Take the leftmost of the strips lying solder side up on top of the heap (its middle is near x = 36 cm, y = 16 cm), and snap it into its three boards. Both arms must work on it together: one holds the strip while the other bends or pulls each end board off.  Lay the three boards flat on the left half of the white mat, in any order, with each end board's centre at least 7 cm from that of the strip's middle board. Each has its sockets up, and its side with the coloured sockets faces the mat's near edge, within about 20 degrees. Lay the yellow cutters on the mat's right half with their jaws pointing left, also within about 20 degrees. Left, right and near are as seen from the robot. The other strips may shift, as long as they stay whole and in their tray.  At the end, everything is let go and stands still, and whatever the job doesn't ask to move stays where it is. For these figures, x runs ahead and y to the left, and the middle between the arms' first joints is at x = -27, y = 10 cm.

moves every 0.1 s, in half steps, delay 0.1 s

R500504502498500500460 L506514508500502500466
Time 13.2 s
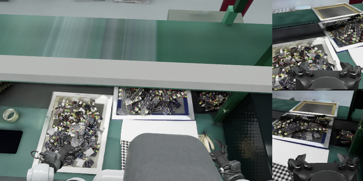C561 R592767326478556580596496529090e601700175 L427766331526562574595496470089e418724188

R500508504498500500460 L515528517498502498466
R502514508496502500460 L537546542496506496476
R502522508490504499471 L554558565494510494493e429538578
R503528514484506499482 L573556586489514491500e409548618
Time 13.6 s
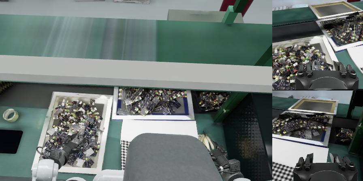C561 R593770326480559578596497528044e604701177 L432773337529563572594494467056e413728196

R499530520480508499492e569512552 L582552595485518491500
R497530524476510499500e587518573 L586538605487520489500
R491536523470508498500 L584536605485522489500
R494534528468510496500 L580534605481524491500e406466708
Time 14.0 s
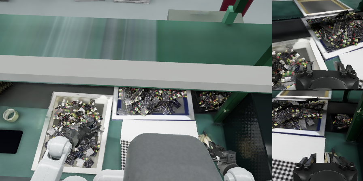C561 R595778328487573567598501518031e617703189 L450782357544566561588482456056e393734227

R496538528464510496500e647436680 L579528608481522491500e444468708
R497542524462506494500e620438689 L575524610483522491500
R502538528465506492500 L577522612485522491500
R506534530474506494500 L577518614485518491500
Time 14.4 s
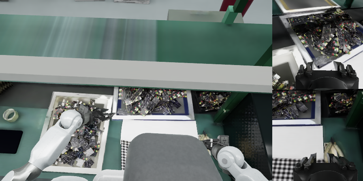C561 R595787331493588547600505506031e640695219 L468787378559568543577469445056e384730267

R508532528478504493500 L581516613485516491500
R509528521482504495500e518420629 L574518604490514495500
R511522517488500495500 L568518596492510496500
R504520506492500496500 L548520563494504496500e555486583
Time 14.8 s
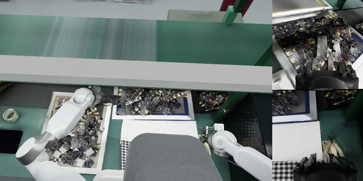C561 R596793335497594534600503500031e647681247 L486789400568567530568459439056e395728297

R502514502e499474542 L526518540496502500500
R500506504e497482524 L505516518
R502498506 L504502506
R502498504
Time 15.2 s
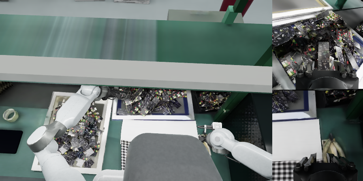C561 R596796335498595531600502500031e647677255 L491792407569567527566457439056e403726308

hold
hold
R506514504500512500500 L506508504
R508528506500522500500 L516512507
R516552505500548498500 L537526514500502496500
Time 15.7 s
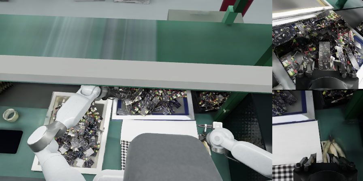C561 R597797337499595532600503493031e646676259 L492793407569568527566457439056e404726309

R520570507502572496500 L547536521498504494500e542496540
R516576505500550494500 L541540518e538492538
R508574506498522496500 L527532518
R506554504498508498500 L519522511
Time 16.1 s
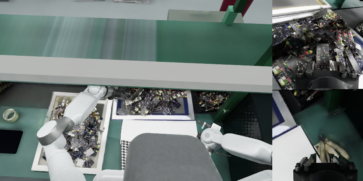C561 R601810339513594532589503455031e642673278 L500799411571566525564454438056e411727314

R502536504 L516516507
R500516502 L506506506
R500506500 L504502502e498490506
Le496490506
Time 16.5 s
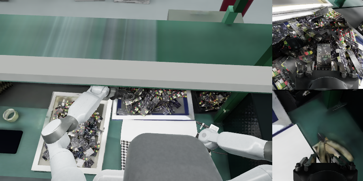C561 R602816340515594531588502453031e640675285 L503802412571566525564454439056e414727316

hold
L496500502
hold
hold
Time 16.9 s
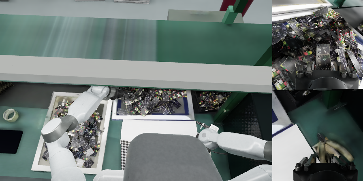C561 R602816340515594531588502453031e639675285 L503802412571566524564454438056e414726317

hold
hold
R500500500500500500469 L500498502500500500460
R500500500500500500469 L502498500500500500460
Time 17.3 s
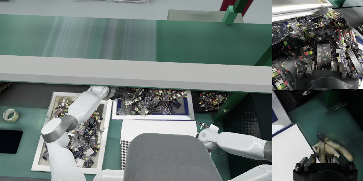C561 R602816340515594531588502453025e639675285 L503802412571566525564454438050e414726317

R500500500500500500481 L502498500500500500460
R500500500500500500484 L502500498500500500463
R494484500500500500484 L500488496500500500463e486480505
R490468503500498500484 L498476494500500500463e478472505
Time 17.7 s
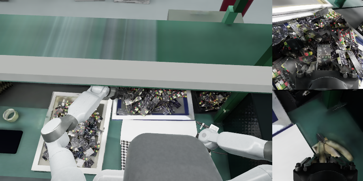C561 R602815340515594531588502453017e640675285 L503801412571566525564454439038e413725317

R458456508500466502490 L494460492514510503490
R433452514500434502490 L497448486526518504490
R425464513500420502490 L499450478545530509490
R429476514502414500490 L504452474561540512490
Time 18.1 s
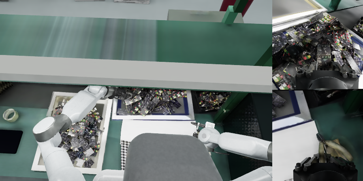C561 R592808341503594533599502485017e640671282 L501793410571564529560466427038e406720316

R435488512502410500490 L506458464561544516490
R435494512500410500490e489480519 L506458460561544516490
R439504514500412498490 L506458460563542516490
R431510518502412500490 L501466454561540516490
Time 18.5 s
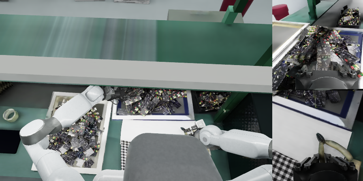C561 R576806344481594528587503550017e638667286 L500785404573558535535512407038e396715310

R435526514502430498490 L503470454553536515490
R439540514500448496490 L504474460547532513490e472496470
R456538505498472498490 L504480470535524508490e482502475
R480530505500492500490 L503488480520514503490
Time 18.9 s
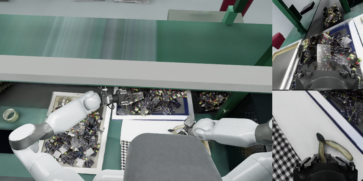C561 R562812347471594517556502583017e630665299 L500780395576552538508550414038e390711305

R496516500 L502494492510506501490
R498504502 L502498496
L502500496
hold
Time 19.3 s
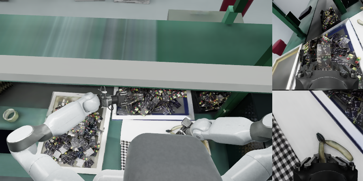C561 R561814347470594517555502584017e627667303 L500779394578551538504555417038e388711303

hold
hold
R500498502500500500540 L499498490510506503490
R500498500500500500540 L499492484520512507490
R496484500500500500537 L496486462541526512490
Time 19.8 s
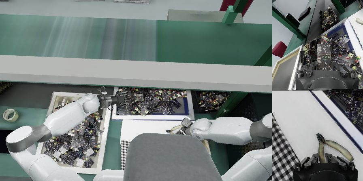C561 R561815347470594517554502584032e628667303 L499778393578550538501560420038e387710302

R490470499500500500518 L495478446559538515490
R459450492501498510506 L490482430567544514490
R433438488499496522500 L489480422571546514490
R407436484499492542500 L483488415573546514490e471498446
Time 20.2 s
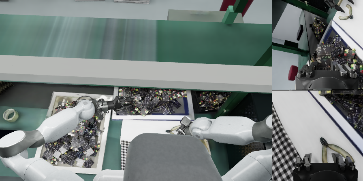C561 R555808345466593516553505585059e629665301 L497775381584541536475588459038e382708296

R393440484497490556500 L483488413575548510490e475502447
R397452482496490564500 L475492411574548506490
R397460482494490570500 L467496414574548504490
R399472478492490571500 L457506410572548498490
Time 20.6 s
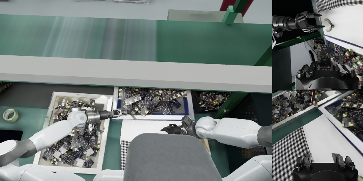C561 R530794342428569509538527588059e632670297 L492773363593529524466590525038e377706286

R396478476492488571500 L450512407572548494490
R390486473492488563500e461616548 L441522411566544490490
R386494473493488556500e447626547 L437524416559542486490
R378492473495492542500 L451524443537528490490e506524494
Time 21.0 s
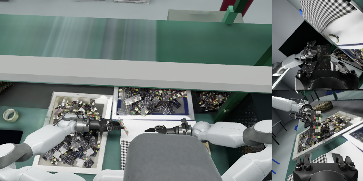C561 R508786339403526501512543589059e627688304 L482775344599515500491564577038e376706283

R376498473496494526500 L466518468518516493490e506522496
R389492479499494514500 L485504491508508496490
R405498484498496504500e459540522 L496504502
R435498490e477530509 L502498504
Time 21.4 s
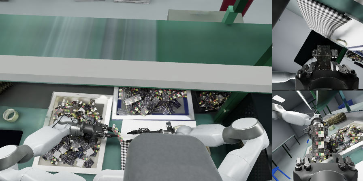C561 R485785335401510497502546589059e616702312 L476778337599511490503554584038e376709283

R455496491 L502498504
R480502495 L500498504
R492500494 L500498504
hold
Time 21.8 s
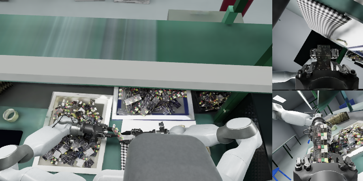C561 R477784334400509496501547588059e613706313 L476778337599511490503554584038e377710283

hold
hold
hold
R498502496498498504460
R496502492494494508460
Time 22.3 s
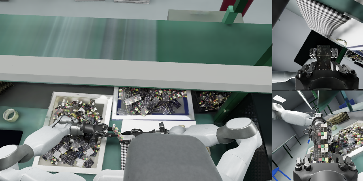C561 R477784334400508495500547588049e613706313 L476778338599511490503553584038e377710283

R498504496496494502460
R498502498498494496463
R502500498499490486463
R506500496501486478463 L502498498
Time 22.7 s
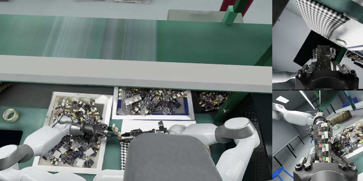C561 R477785334401509492497549587038e612706314 L476778338599511490502553585038e377710283

R508502496501484476490 L502496500
R510504493501486478490 L502496500
R508508492501492488490
R506508492
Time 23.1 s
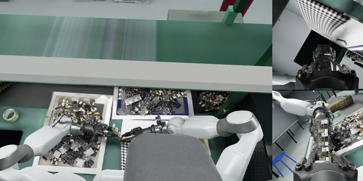C561 R479786333404524483497550587038e611698317 L476778338599511490503553585038e377710283

R506510492 L498504500
R506508496 L498504500
R506504500
R504502500
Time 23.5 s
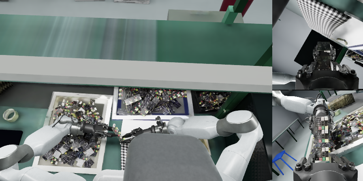C561 R479787331405524482496550587038e611698318 L476777338599511490503553585038e377710283

hold
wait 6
R516498505
R533498512
R557512541495524476490
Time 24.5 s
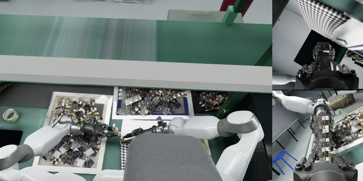C561 R481787331405524481496550586038e613696316 L476778338599511490503553585038e377710283

R572522560487548455490
R567514554485558447490
R555514551485564443490
R541514544485564443490
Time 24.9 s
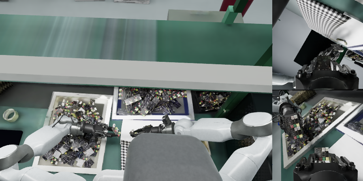C561 R497795345418555511544551574038e620687312 L476778338599511490503553585038e377710283

R532516538483562443490
R524526539482560441490
R516534541482558441490e377524587
R506546540487542457490e384540571
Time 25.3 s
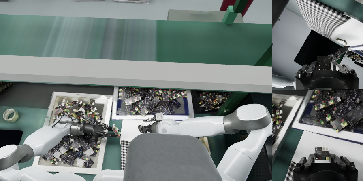C561 R511803355464587533591526532038e611684319 L476778338599511490503553585038e377710283

R498558536492528470490
R503552522495514484490
R490534507
R496518500
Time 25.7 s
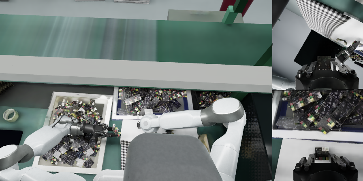C561 R513813361487593533599509513038e595690328 L476778338599511490503553585038e377710283

R498508498
hold
R496498498
R496498498
R498500498
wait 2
R498498498500500500521
R500496498500500500521
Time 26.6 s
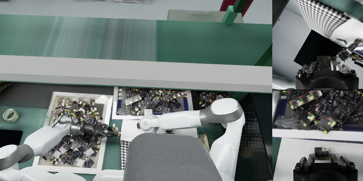C561 R513814361487594533599509513038e595691329 L476778338599511490503553585038e377710283

R498480498500500500518
R498466498500500500505
R483436491509484519500
R473414482516468539500
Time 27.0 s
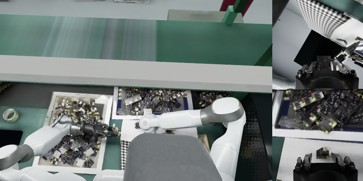C561 R510809361483593533598512517057e598689327 L476778338599511490503553585038e377710283

R478414473519458553500
R480422473522452563500
R488436471522452563500
R488446475522454561500
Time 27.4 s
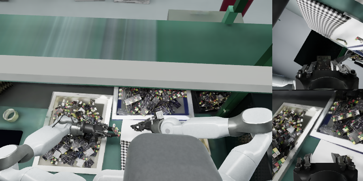C561 R498790355435569531572544554057e619685313 L476778338599511490503553585038e377710283

R481454477522454561500
R473460480522454561500e498564492
R448462475522454559500e461580524
R424458472522454559500
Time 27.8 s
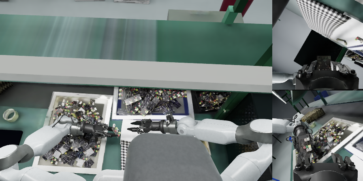C561 R489776348404525508521554581057e625692306 L476778338599511490503553585038e377710283

R410472473512472533500
R411490481504492508500
R433486484
R453492489
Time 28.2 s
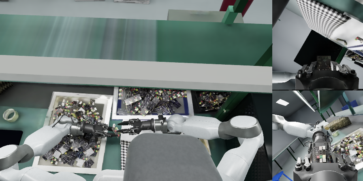C561 R473770343400506493497550587057e614703314 L476778338599511490503553585038e377710283

R478500497
R492498498
hold
R500498504
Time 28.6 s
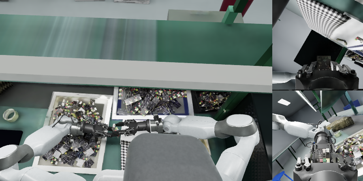C561 R469770342400505492496549587057e611704316 L476778338599511490503553585038e377710283

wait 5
R502498502498500500460
R504496504498500498460
R504498502500498496460
R502498500500496496463
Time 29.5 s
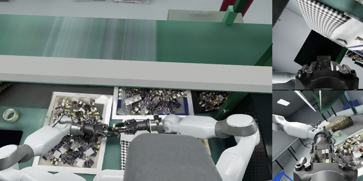C561 R469769342400506492496550586038e611703316 L476777338599511490503553585038e377710283

R500500500499490486463
R496502500501484478463
R494498502503484476490
R492496502503486478490
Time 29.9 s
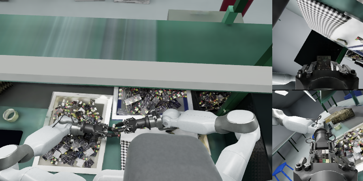C561 R469770342403517485495551586038e610698318 L476778338599511490503553585038e377710283

R490490507501492488490
R489484511
R494490506
R496494504 L504498498
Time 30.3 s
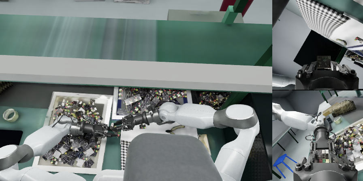C561 R467768343405524480495551586038e607693321 L476778338599511490502553585038e377710283

L504498498
L504498498
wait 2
R512498503
R526496506
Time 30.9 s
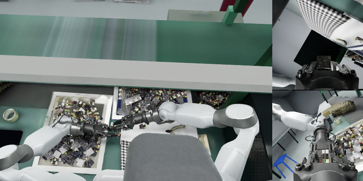C561 R467768343405524480495551586038e608692321 L476778338599511490503553585038e377710283

R559520515497516486490
R585544517494530472490
R590556505488546459490
R584562503485558447490
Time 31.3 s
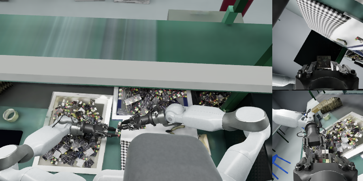C561 R479774347408538494516553583038e615688316 L476778338599511490503553585038e377710283

R571554488485558445490
R559550486485558445490
R551556481485558445490
R543558481485556447490e425524561
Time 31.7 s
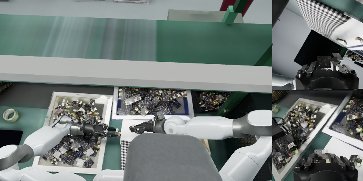C561 R497789350437573526572542555038e619683313 L476778338599511490503553585038e377710283

R539574476483552447490e398542572
R537586480483552449490
R523582485490532467490
R511574487495512484490
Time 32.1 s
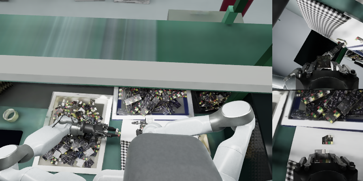C561 R510804348481592534598513517038e602690325 L476778338599511490503553585038e377710283

R516556493498504492490
R510538495
R502518498
R504508496
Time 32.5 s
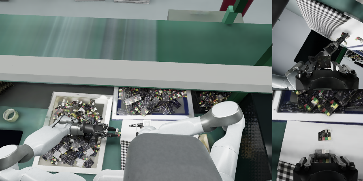C561 R511813347487594533599509514038e596695327 L476778338599511490503553585038e377710283

hold
hold
R500500498500500500521
R500500498500500500521
R500484498500500502518
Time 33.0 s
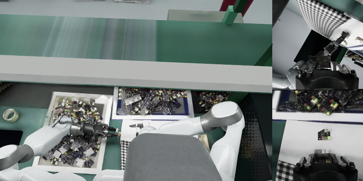C561 R512814347487594533599509514046e597695327 L476778338599511490503553585038e377710283

R500470498500500502505
R490444499507484522500
R480426495516466541500
R493430488519458553500
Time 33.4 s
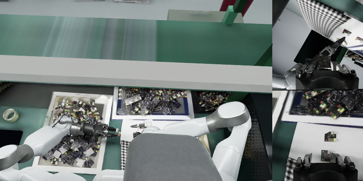C561 R507806346472590535595520525057e604692323 L476778338599511490503553585038e377710283

R493438486522454559500
R499452488522456559500
R495460488519456557500
R492468494519456557500
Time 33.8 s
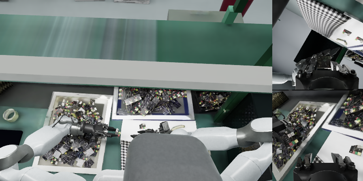C561 R498790341424559527561550562057e626689306 L476778338599511490503553585038e377710283

R482472497521456557500
R461478492523454557500
R437478488524452559500
R423490489514470535500
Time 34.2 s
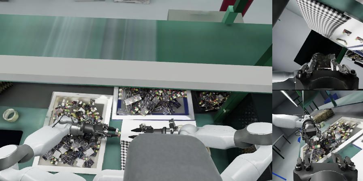C561 R490780338401516501510553584057e624697305 L476778338599511490503553585038e377710283

R415502493505488512500
R433494492500494504500
R456498499e479520509
R480502501e494514500
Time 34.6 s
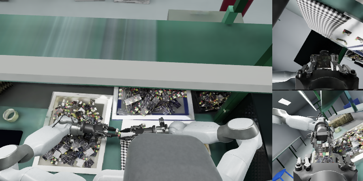C561 R476779336400505492495550586057e614706313 L476778338599511490503553585038e377710283

R492500502
hold
R498500504
hold
hold
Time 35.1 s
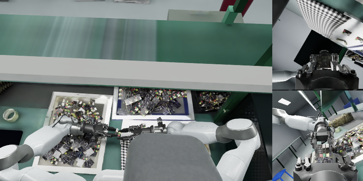C561 R475779336400505492495550586057e613708312 L476778338599511490503553585038e377710283

hold
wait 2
R502500500500500500460
R502502500500502500460
R502502500500502500460
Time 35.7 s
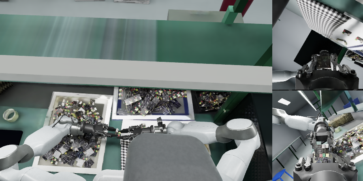C561 R475779336400505492496550586042e613708312 L476778338599511490503553585038e377710283

R502500498500500500463
R500500500500500500463
R500500500500500500463
L498500502500498500525
L496500502500498500525
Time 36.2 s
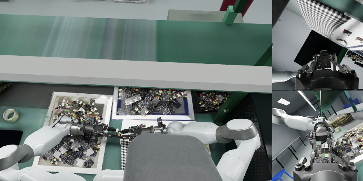C561 R475779336400505492496550586038e613708312 L476778338599511490503553585039e377710283

R516498505500500498490 L488498501500500500521
R531498510498502498490 L480496501500500500506
R546518527488522475490 L456488507
R552540537479542451490 L440480510
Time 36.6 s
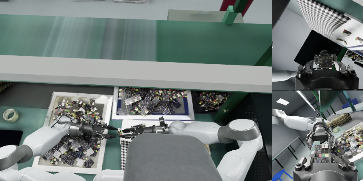C561 R479781339401510496502552585038e616705311 L474777338599510490503554584061e376709282

R546534529476550441490 L433474514
R533536522474552437490 L437472514
R519532513474552437490 L453478511
R505528512477548443490 L468484508
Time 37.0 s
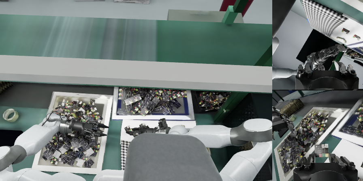C561 R491794348421555527558553562038e621695309 L462772339599511490503554584061e374705280

R488510499486526465490 L486490503
R482520497484526463490 L492496502
R507552514475546443490 L496498502
R481552513481536453490e356542573
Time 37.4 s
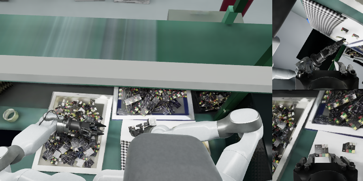C561 R497803350458584535590532531038e608695320 L459771340599511490502554584061e373704279

R473558512486526465490e373550548
R484554501491514483490
R482532501
R494516500
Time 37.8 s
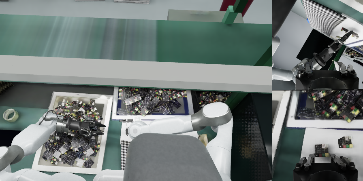C561 R496812352482593532598514513038e588702329 L459771340599511490502554584061e373704279

R498506500
R496502500
R496502500
hold
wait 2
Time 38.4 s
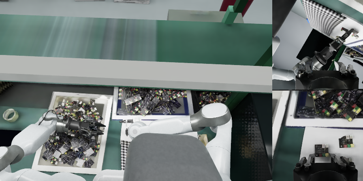C561 R495814352482593532598514513038e587703329 L459771340599511490502553585061e373704279

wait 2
R500498500500500500523
R500496500500500500523
R500482500500500500520
R502468498500500500506
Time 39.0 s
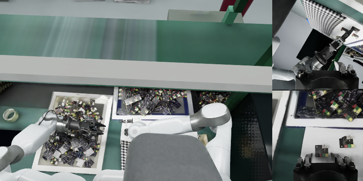C561 R495814351482593532598514513056e588702329 L459770340599511490502553585061e373704279

R511434489
R523410479
R530402472
R536406466
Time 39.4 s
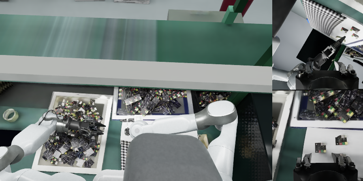C561 R498801348482593532598514514059e592696329 L459770340599511490502553585061e373704279

R530434472
R521456483
R513480491
R504490498
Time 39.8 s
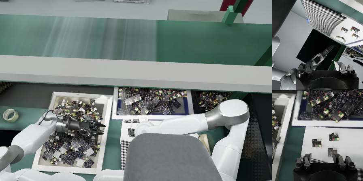C561 R503789343482593532598514514059e599690327 L459770340599511490502553585061e373704279

R502496500
hold
hold
hold
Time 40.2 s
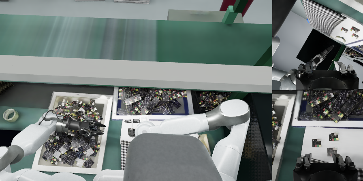C561 R503789342482593532598514514059e599690327 L459770340599511490502553585061e373704279

hold
hold
hold
hold
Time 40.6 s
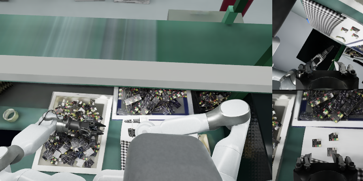C561 R503789342482593532598514513059e599690327 L459770340599511490502553585061e373704279

hold
hold
hold
hold
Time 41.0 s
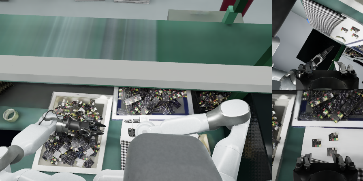C561 R503789342482593532598514513059e599689327 L459770340599511490502553585061e373704279

done
